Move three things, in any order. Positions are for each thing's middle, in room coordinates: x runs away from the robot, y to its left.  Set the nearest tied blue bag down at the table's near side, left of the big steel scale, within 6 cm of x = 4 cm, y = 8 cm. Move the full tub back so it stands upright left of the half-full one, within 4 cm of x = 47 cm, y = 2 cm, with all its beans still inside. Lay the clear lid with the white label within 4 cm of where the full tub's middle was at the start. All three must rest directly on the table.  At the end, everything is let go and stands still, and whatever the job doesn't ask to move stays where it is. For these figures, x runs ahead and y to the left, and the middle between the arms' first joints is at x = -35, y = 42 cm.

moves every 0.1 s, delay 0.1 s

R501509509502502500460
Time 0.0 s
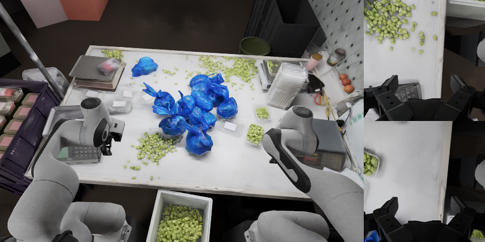C556 R610734358500600496498496400085e609647243 L419733365497600498495498400085e417647248

R502518518504504499460
R505535531507508499460
R507550540508510498460
R509562547509513498464
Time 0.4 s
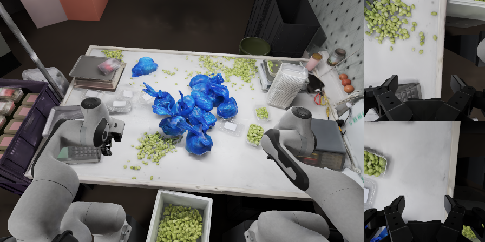C556 R611739366500600505493505400055e609645249 L419733365497600498495498400085e417647248

R510568551509514497473
R510570554509514497482
R510570556509514497491
R509570556510514497500
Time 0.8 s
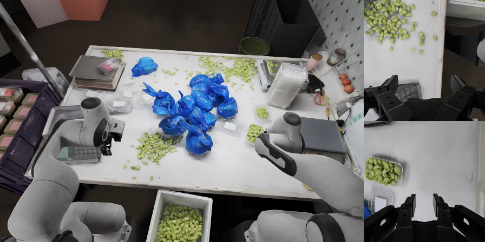C556 R613754380503599515481515403029e608641265 L419733365497600498495498400085e417647248

R509571557510514498500
R507568552508511499500
R505565548506509500500
R504555538503506501500
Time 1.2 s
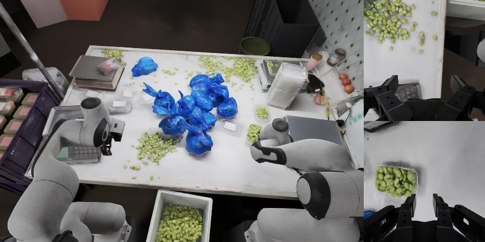C556 R617774395510596526470528409029e610641292 L419733365497600498495498400085e417647248

R503547530501504502500
R502531521500503502500
R501518514
R500509509
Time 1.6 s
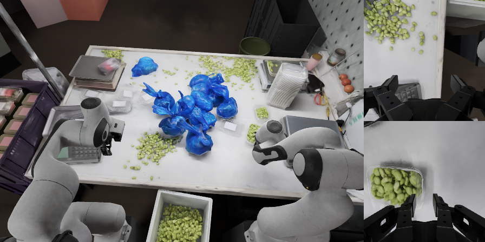C556 R618785401510596526467528410029e614645307 L419733365497600498495498400085e417647248

R499504506
R499503504
R500504502
R500504501
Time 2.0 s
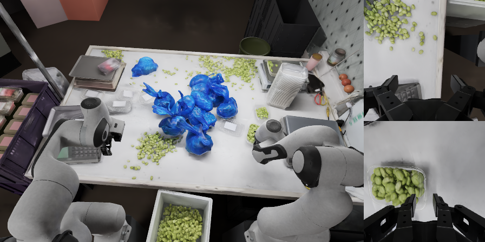C556 R618785403510596526466528410029e615646309 L419733365497600498495498400085e417647248

R500503500
hold
hold
hold
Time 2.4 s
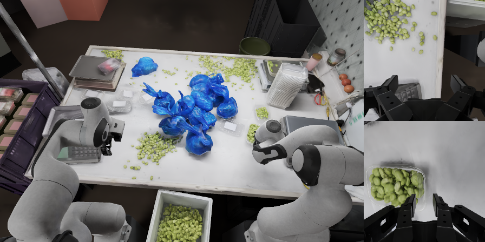C556 R618786403510596526466528410029e615646310 L419733365497600498495498400085e417647248

hold
R500509503
R501519506
R502527508
R502531510
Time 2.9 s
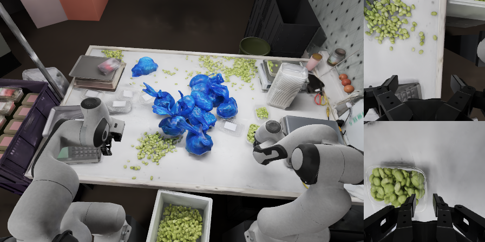C556 R619789404510596527466529410029e615648313 L419733365497600498495498400085e417647248

R501530510
R501527511
R500518509
R500510507
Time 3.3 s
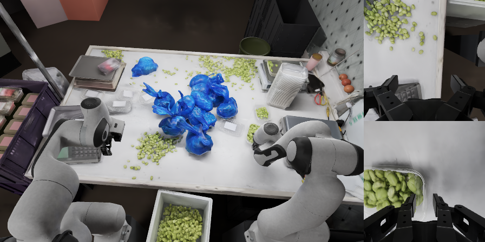C556 R619796405510596526466528410029e616652320 L419733365497600498495498400085e417647248

R500504505
R500500503
R500499501500500500471
R499499500500500500471
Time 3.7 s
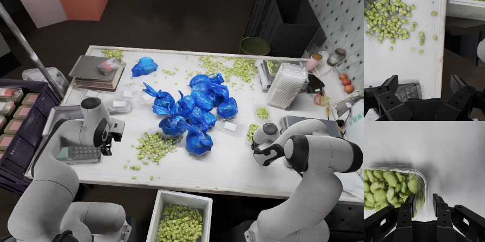C556 R620798407510596526466528410027e616653322 L419733365497600498495498400085e417647248

R499500499500500500475
R499500499500500500483
R500500499500500500492
hold
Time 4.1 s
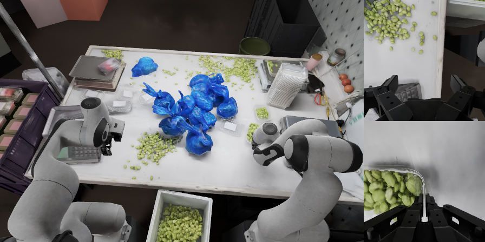C556 R619798407510596526466528410004e615653322 L419733365497600498495498400085e417647248

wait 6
R500490497
R500480496
R498473496500498500496
R498467497500496499496
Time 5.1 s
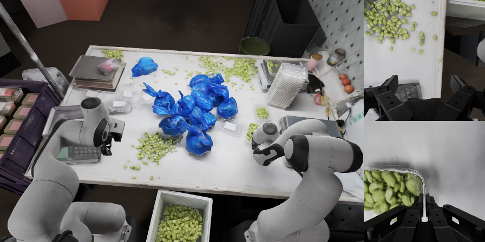C556 R619797407509596527466528410004e616653321 L419733365497600498495498400085e417647248

R497470498500484499496
R497476498499473499496
R498484502499473499496
R500489505499476499496
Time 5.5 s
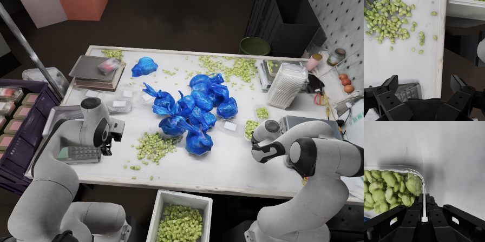C556 R616791409504596528484529406004e618651318 L419733365497600498495498400085e417647248

R501492519499485499496
R500494532499491499496
R500495551499495499496
R500497565500497500496
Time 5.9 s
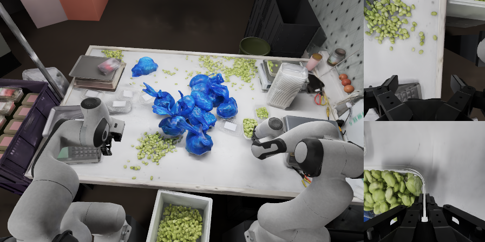C556 R617790412502596529495529404004e621652318 L419733365497600498495498400085e417647248

R501498574
R501500578
R500501579
R499501579
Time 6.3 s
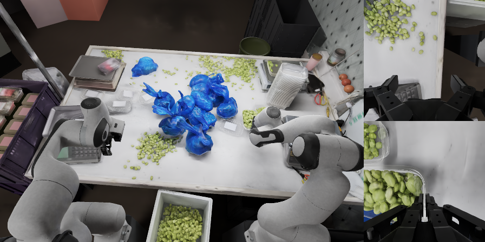C556 R619789430503596529496529404004e624658326 L419733365497600498495498400085e417647248

R498500578
R498499576
R498499566
R498498557
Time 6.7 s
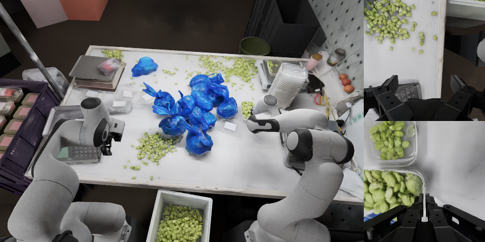C556 R620790450503596529496529404004e625667336 L419733365497600498495498400085e417647248

R498498539
R497496525
R497495515
R497493510
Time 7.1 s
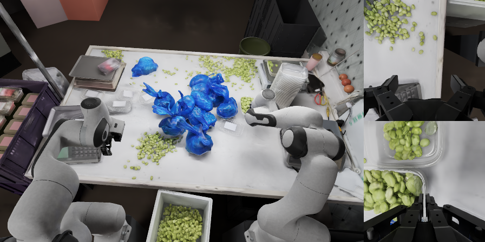C556 R621792459503596529496529404004e626674342 L419733365497600498495498400085e417647248

R497491508
R497491507
R497492506
R497495504
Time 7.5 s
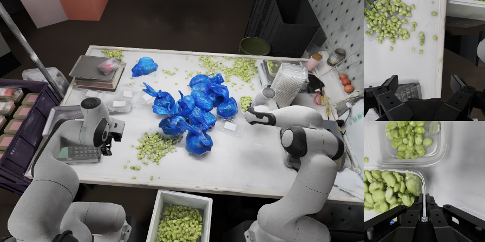C556 R620790461502596529497529404004e626675342 L419733365497600498495498400085e417647248

R499498501
hold
R501502499
R501501499
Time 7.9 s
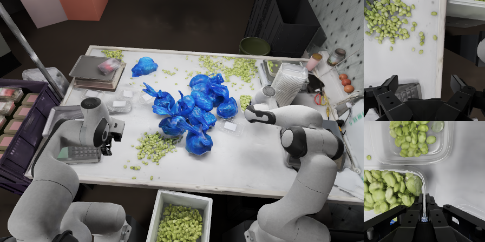C556 R619789462501596528497528404004e626675342 L419733365497600498495498400085e417647248

R501500499
R499507500
R497515500500501500496
R495522501
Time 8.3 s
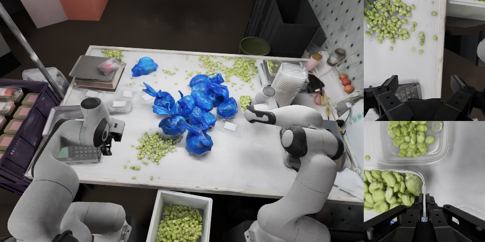C556 R620790462501596528497528404004e626675343 L419733365497600498495498400085e417647248

R495525502500502500496
R495524504
R497521506502502499496
R498513507503502498496
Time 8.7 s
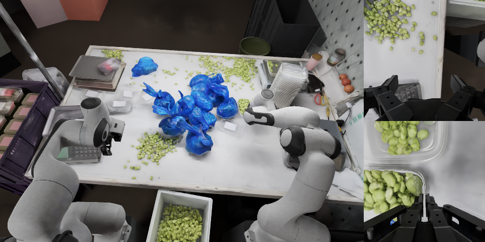C556 R618798460499597526496526403004e626679345 L419733365497600498495498400085e417647248

R500507506503502498496
R499507503502502498497
R500507503502502498497
R500507502502502498530
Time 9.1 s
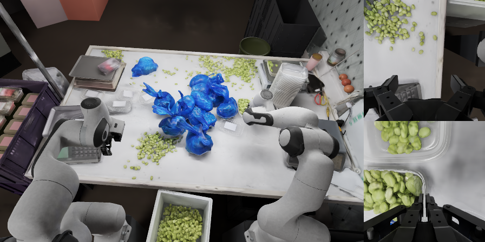C556 R618798461500596526497526404004e626680346 L419733365497600498495498400085e417647248

R500507502502502498530
R499507501502502499528
R500505500501501499520
R501502499500500499512
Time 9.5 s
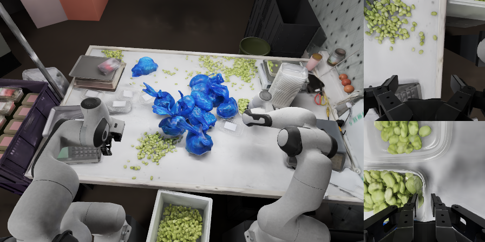C556 R618800462501596528495528404030e625680346 L419733365497600498495498400085e417647248

hold
R501499499
hold
hold
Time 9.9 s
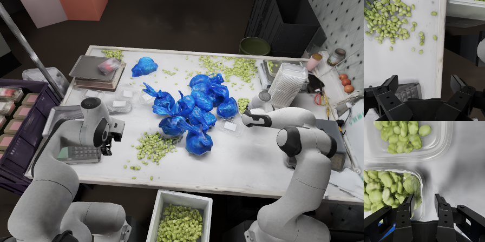C556 R618800462501596528495528404034e625680346 L419733365497600498495498400085e417647248

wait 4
R501489496
R501478493
R501462488
R500448482
R485451471495500501500
R469459461490500502500
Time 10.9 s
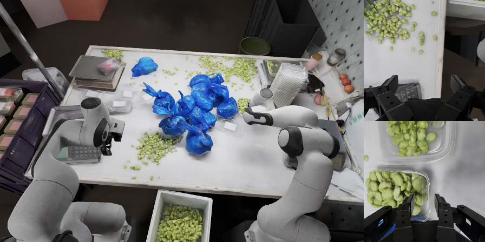C556 R619790463503596529496530405034e623676343 L419733365497600498495498400085e417647248

R448479453484499502500
R432495449481499503500
R429510452479499502500
R432519456479499502500
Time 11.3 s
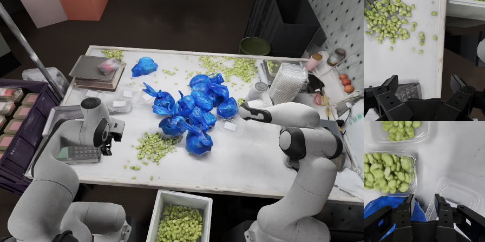C556 R606785454503599516496516401034e620670340 L419733365497600498495498400085e417647248

R449527467484500502500
R464534480490500503500
R480536491495501503500
R490537496497501503500
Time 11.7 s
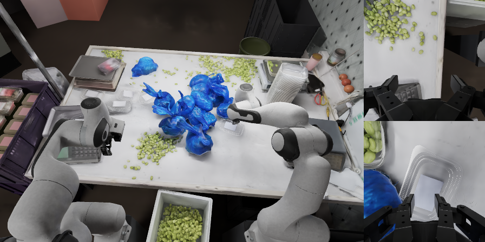C556 R590794443503600501498501400034e614672342 L419733365497600498495498400085e417647248

R495525501499501503500
R495514504
R494504505
R493500505
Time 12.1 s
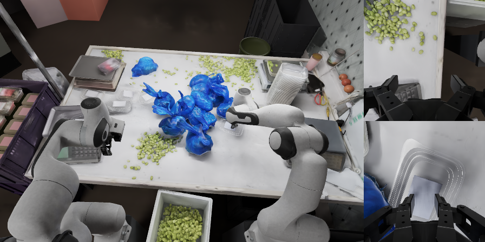C556 R590800442502600499497499400034e614675345 L419733365497600498495498400085e417647248

R493499504
R494500502
R495501500
R497502499
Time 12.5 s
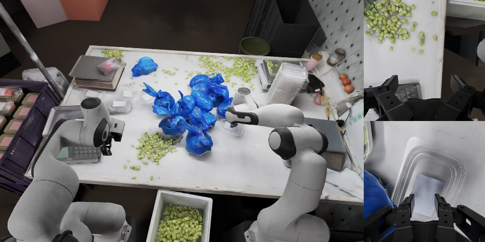C556 R589799443501600500497500400034e614676345 L419733365497600498495498400085e417647248

R499502499
hold
hold
hold
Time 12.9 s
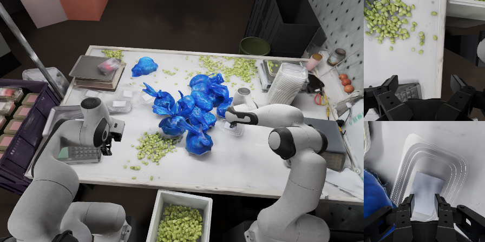C556 R588800443500600500496500400034e614676345 L419733365497600498495498400085e417647248

hold
hold
R501502500
R501505501
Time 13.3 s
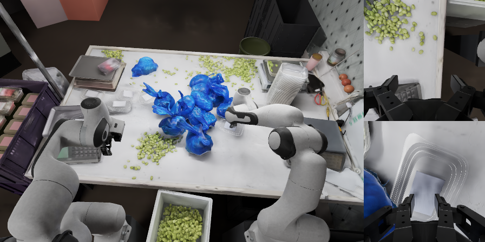C556 R588800443500600500496500400034e614676345 L419733365497600498495498400085e417647248

R501505501
R501507501
R501509501
R501507502
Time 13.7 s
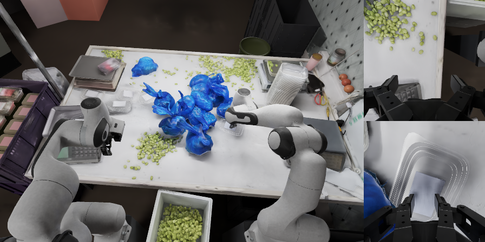C556 R588802443500600500497500400034e614677345 L419733365497600498495498400085e417647248

R501508502
R500508502
R500510502
R500511502
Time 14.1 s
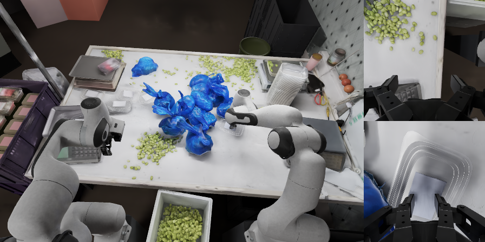C556 R588804443499600500496500400034e614678346 L419733365497600498495498400085e417647248

R501511502
R501511502
R501511502
R500500500500500500500
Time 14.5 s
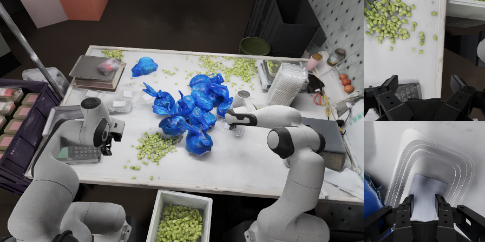C556 R588806443499600500496500400034e614679347 L419733365497600498495498400085e417647248

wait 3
R509500495
R518502490
R531503483
R542505475
R538506473
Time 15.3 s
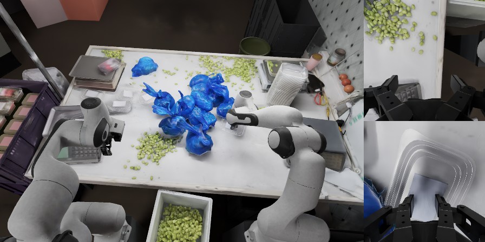C556 R592806443498600501496501400034e615679347 L419733365497600498495498400085e417647248

R540505468
R541505464
R537507463e515481485
R548508456
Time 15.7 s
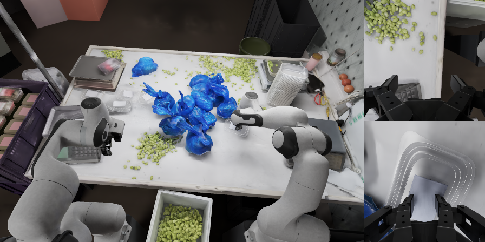C556 R599806441498600502496502400034e618677345 L419733365497600498495498400085e417647248

R551508455
R543509456e517481483
R551509451
R547511454
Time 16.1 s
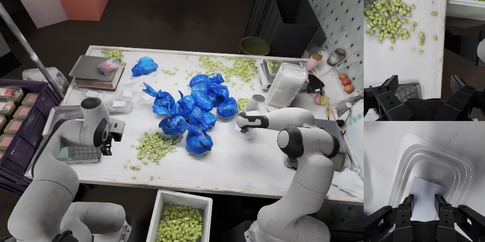C556 R611806436498600502496502400034e623673342 L419733365497600498495498400085e417647248

R537511459
R524508465
R518509467497499499500
R516509469497499500500
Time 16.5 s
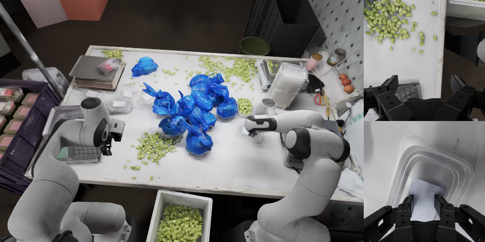C556 R620806431498600502496502400034e627670339 L419733365497600498495498400085e417647248

R515509471
R515511472497500500500
R514511473
R512512474
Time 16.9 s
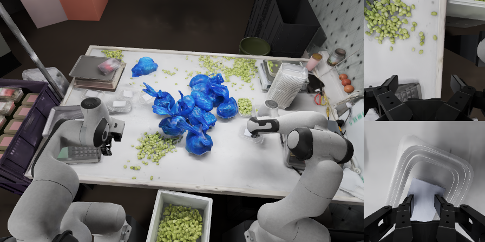C556 R623806428499600502496502400034e628669337 L419733365497600498495498400085e417647248

R512511474497500500500
R512513474497500500500
R511513475497500500500
R508513476497500500500
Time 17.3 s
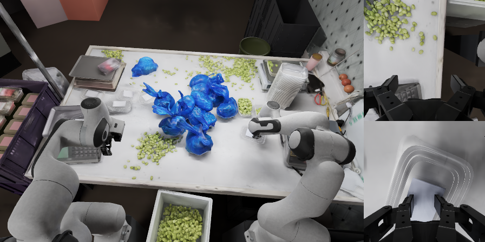C556 R625806427499600503496503400034e629668336 L419733365497600498495498400085e417647248

R507513477497500500500
R505513478496500500500
R505513478496500500500
R500500500500500500500
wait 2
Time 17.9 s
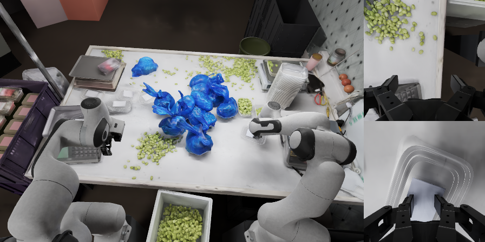C556 R626806427499600503496503400034e629668336 L419733365497600498495498400085e417647248

hold
R499502497
R499502497
R499502497
R499502497
R499502497
R499502497
R499502497
R499502497
R499502497
R499502497
R499502497
R499488497499501500500
R499475497499503500500
R486456495499505500507
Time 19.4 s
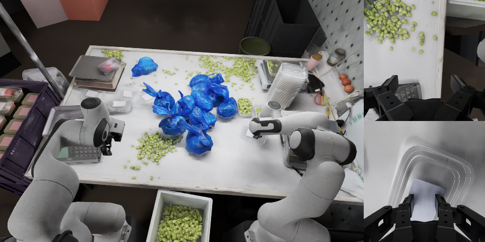C556 R626805427498600503496503400034e628667335 L419733365497600498495498400085e417647248

R474438494499507500507
R456427491499509499505
R444425487499510498500
R436427484499511498500
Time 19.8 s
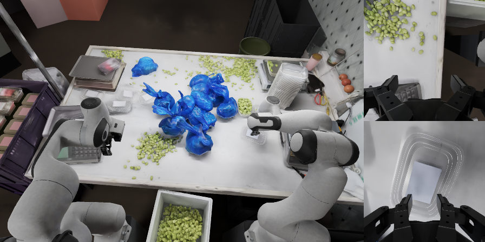C556 R618794427497600502491502400041e625662331 L419733365497600498495498400085e417647248

R433432482500511498500
R433435482500511498500
R435437482500511497500
R434442483499511498500
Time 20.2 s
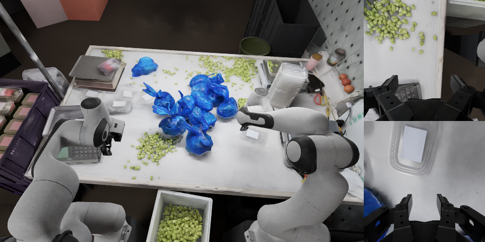C556 R593774424497600501482501402041e615653322 L419733365497600498495498400085e417647248

R432446483499512498500
R428455485499512498500
R424462488500512498500
R420473490500512499500
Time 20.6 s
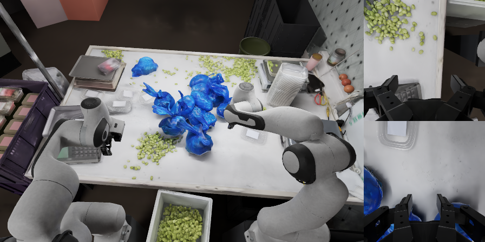C556 R573764420498600500474500403041e608650317 L419733365497600498495498400085e417647248

R419481491500512499500
R419488492499512499500
R419494495499511498500
R425497498500511498500
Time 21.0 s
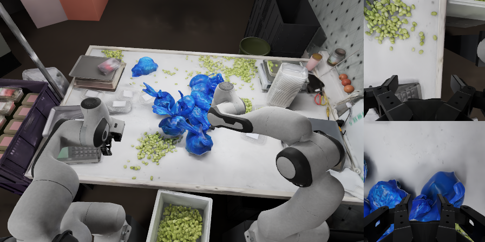C556 R548760414498600500465499406041e602651318 L419733365497600498495498400085e417647248

R430498501500510498500
R444497504500509498500
R457495507500507498500e478516515
R475493510501506498500e484511510
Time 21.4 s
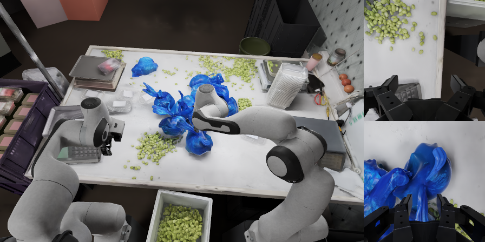C556 R527762411498600498458498409041e596655323 L419733365497600498495498400085e417647248

R489491512501504498500
R497490511501503498500
R500489511501503498500
R500489509502503498500
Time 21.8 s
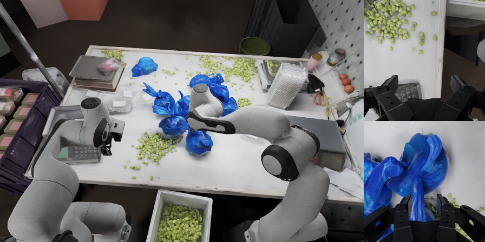C556 R522763412498600498456497410041e593657325 L419733365497600498495498400085e417647248

R499489508502503498500
R499491506502502498500
R499494504
R500497502
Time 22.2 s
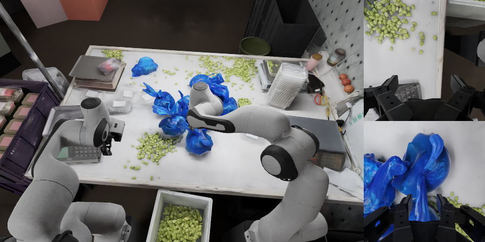C556 R522760414499600499454499411041e593657325 L419733365497600498495498400085e417647248

hold
hold
hold
hold
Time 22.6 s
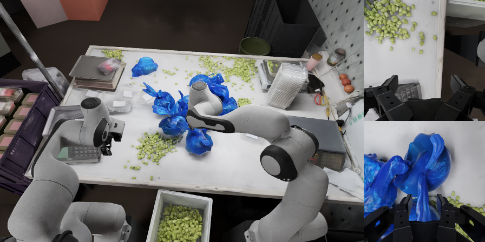C556 R522760414500600500454500411041e592657325 L419733365497600498495498400085e417647248

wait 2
R501512498
R502523497
R502535497
R502543497500499501500
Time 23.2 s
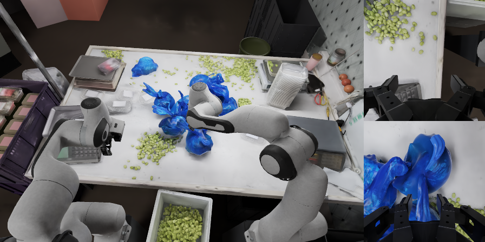C556 R523764413501600499454499411041e592659327 L419733365497600498495498400085e417647248

R501541498
R500535499
R499528500
R498522500
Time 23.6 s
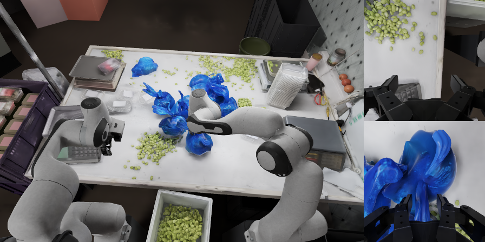C556 R523775413501600497455498411041e591662330 L419733365497600498495498400085e417647248

R498514500
R499507499
R499502499
hold
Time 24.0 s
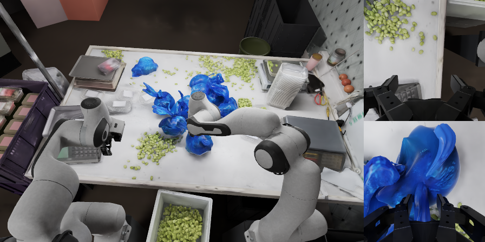C556 R523779413501600497455498411041e591664332 L419733365497600498495498400085e417647248

R499501499502500501460
R500501499502500501460
R501501499502500501462
R501500498501500501471
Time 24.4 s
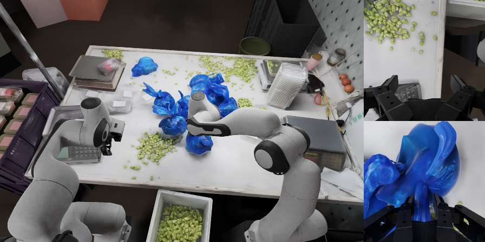C556 R523779414500600498455499411025e591664332 L419733365497600498495498400085e417647248

R501500496500500500480
R501500496500500500483
R501500496500500500484
R501500496500500500485
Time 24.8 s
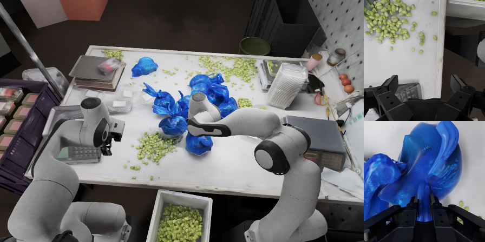C556 R523779414500600500455500411014e591663331 L419733365497600498495498400085e417647248

R501500496499501500485
R501500497
R501500498
hold
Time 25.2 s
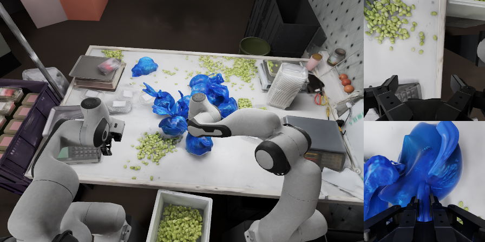C556 R523779413500600500455500411014e591663331 L419733365497600498495498400085e417647248

hold
R497496493
R494491488
R490489477
R487486468
R489480459
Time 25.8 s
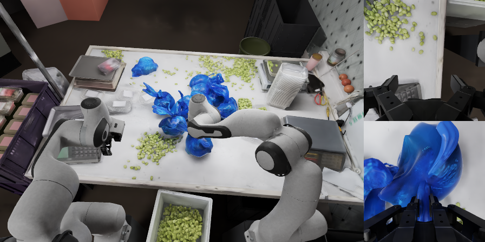C556 R522779408500600498454499411014e591661329 L419733365497600498495498400085e417647248

R493475454
R498471457
R502467463503500501490
R503469480504500501490
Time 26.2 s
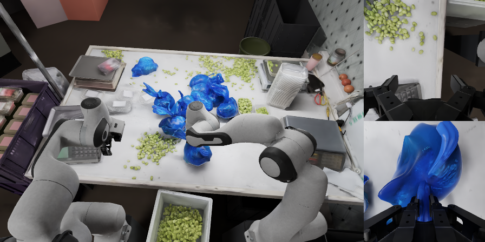C556 R520778393501600495455496411014e591656322 L419733365497600498495498400085e417647248

R501472494505500502490
R499477504504500502490
R496480509504500503490
R494482511503500503490
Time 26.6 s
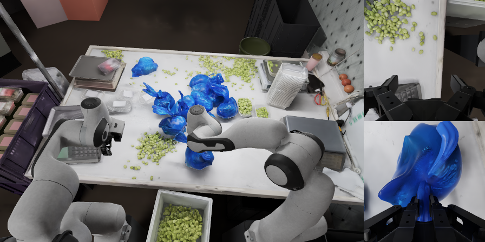C556 R522775389502600497455498411014e592652317 L419733365497600498495498400085e417647248

R494482512503500503490
R494484510502500502490
R495487507
R495492505
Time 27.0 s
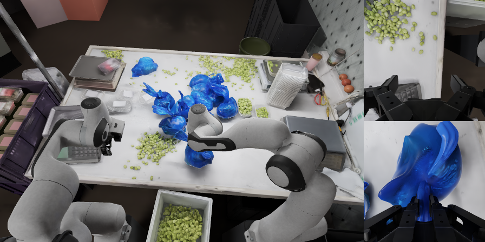C556 R521772391500600499454499411014e592651316 L419733365497600498495498400085e417647248

R496497502
hold
R500502500
R501503500
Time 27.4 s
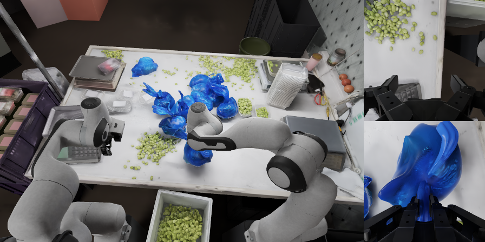C556 R520770391499600500454500411014e593651315 L419733365497600498495498400085e417647248

R500503501
R499503501
R498502501
R499502501
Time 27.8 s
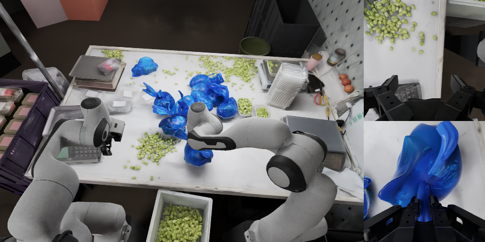C556 R521770391500600499455499411014e593651316 L419733365497600498495498400085e417647248

R499501500
hold
hold
hold
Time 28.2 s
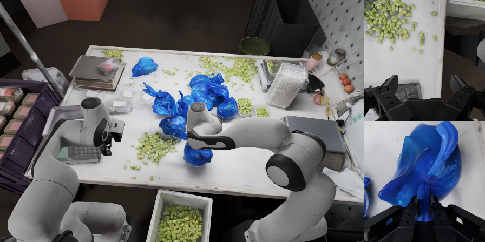C556 R520771392500600499455499411014e593651316 L419733365497600498495498400085e417647248

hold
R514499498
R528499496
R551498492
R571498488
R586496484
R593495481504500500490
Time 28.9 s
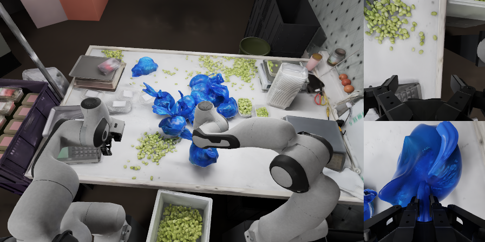C556 R532772391499600495455496411014e596649313 L419733365497600498495498400085e417647248

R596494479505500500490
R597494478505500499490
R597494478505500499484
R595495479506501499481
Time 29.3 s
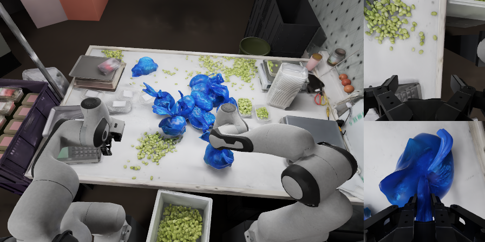C556 R557771387499600495455495411020e601644301 L419733365497600498495498400085e417647248

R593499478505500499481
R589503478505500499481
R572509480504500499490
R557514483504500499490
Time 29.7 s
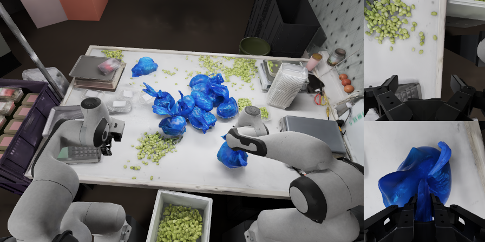C556 R585769383499600496455496411016e604640289 L419733365497600498495498400085e417647248

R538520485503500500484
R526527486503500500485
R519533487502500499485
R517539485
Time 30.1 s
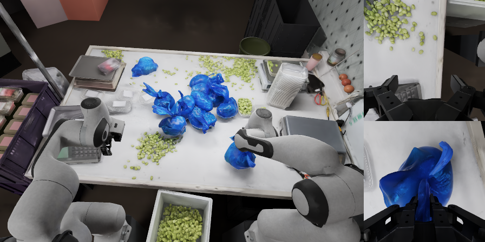C556 R591769383499600500455499411014e605640286 L419733365497600498495498400085e417647248

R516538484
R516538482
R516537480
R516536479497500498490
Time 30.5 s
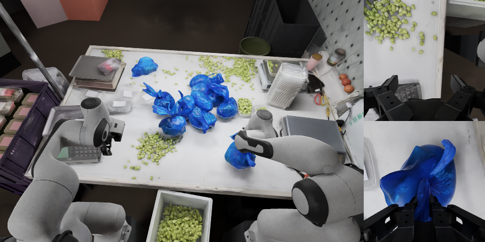C556 R591769384498600502455501411013e605640287 L419733365497600498495498400085e417647248

R516536479497500498528
R516536478497500498528
R516536478497500498528
R515532480497500498520
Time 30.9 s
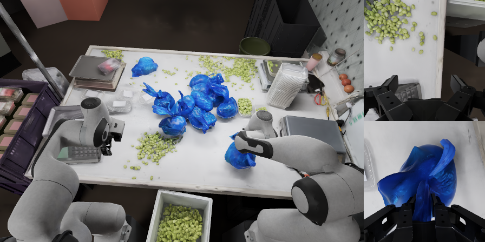C556 R592772383499600502455501411025e605640288 L419733365497600498495498400085e417647248

R512523484498500499511
R508513491
R504503498
R500498501
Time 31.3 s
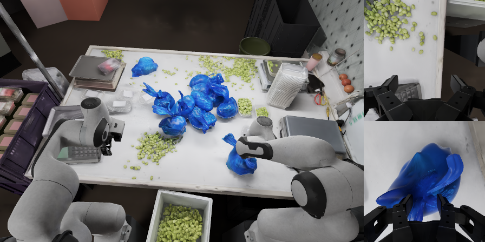C556 R595779379499600498455498411041e606641291 L419733365497600498495498400085e417647248

R500497501
R500497501
R500497501
R499497501
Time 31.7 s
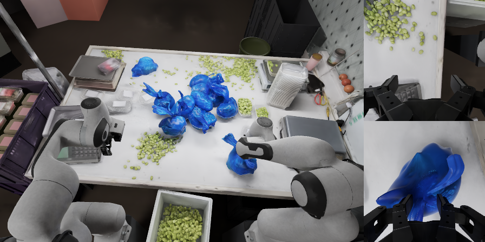C556 R596779379499600499455499411041e606641291 L419733365497600498495498400085e417647248

R499497501
R499487501
R499476501
R499458500
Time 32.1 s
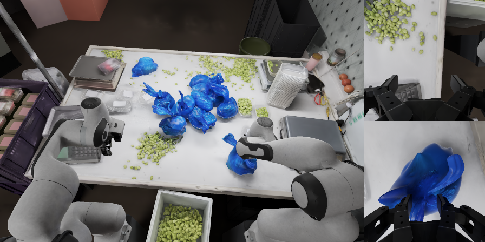C556 R596777379500600501455500411041e606640288 L419733365497600498495498400085e417647248

R497443498
R495432498498500501540
R493427499498500502540
R492437498498500502540
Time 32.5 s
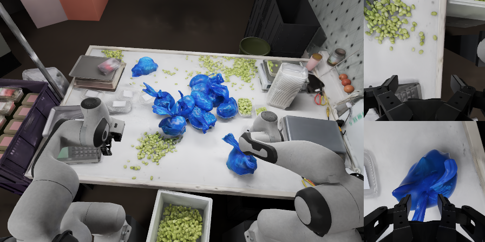C556 R597764379502600501455502411048e605640279 L419733365497600498495498400085e417647248

R491448498498501502533
R491469497498501503525
R491484497497501503516
R491494497496500503508
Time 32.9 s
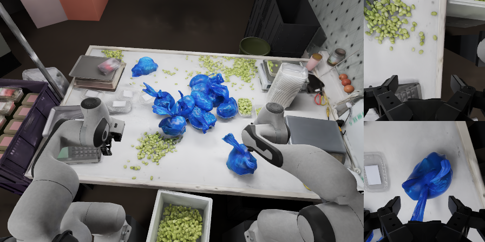C556 R598750380502600503455504411081e604640268 L419733365497600498495498400085e417647248

R491497497496500503500
R491497498496500503500
R491497499496500503500
R492497500497500503500
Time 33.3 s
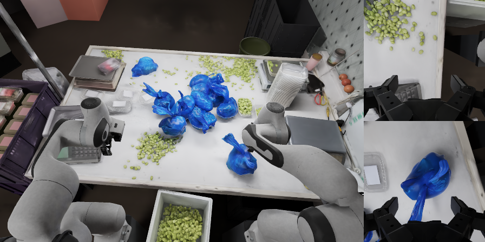C556 R597749379502600501455502411085e604640268 L419733365497600498495498400085e417647248

R494498502
R497500502
R499501502
hold
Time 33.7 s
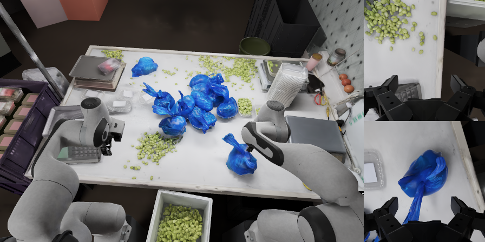C556 R595748379500600500455499411085e604640268 L419733365497600498495498400085e417647248

hold
hold
hold
hold
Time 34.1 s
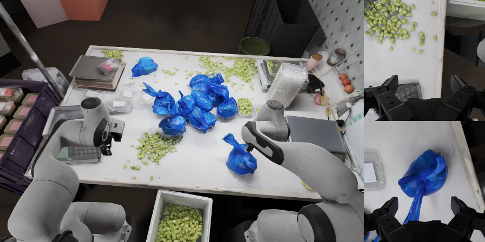C556 R595749379499600499455499411085e604640269 L419733365497600498495498400085e417647248

hold
hold
hold
hold
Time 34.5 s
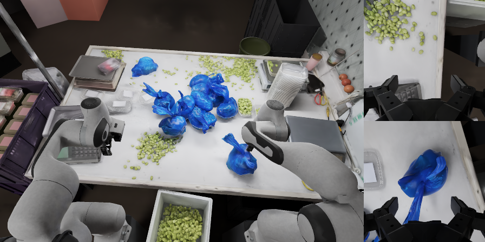C556 R595749379499600499455499411085e604640269 L419733365497600498495498400085e417647248

hold
hold
hold
hold
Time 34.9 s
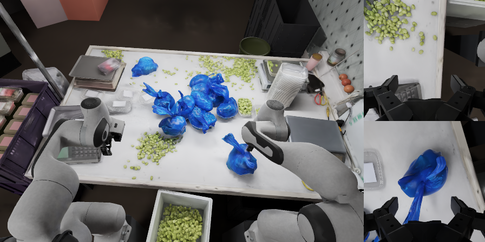C556 R595749379499600499455499411085e604640269 L419733365497600498495498400085e417647248

hold
hold
hold
hold
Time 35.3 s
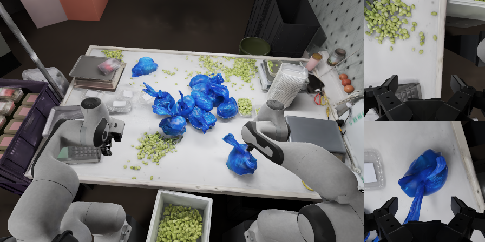C556 R595748379499600499455499411085e604640269 L419733365497600498495498400085e417647248

done
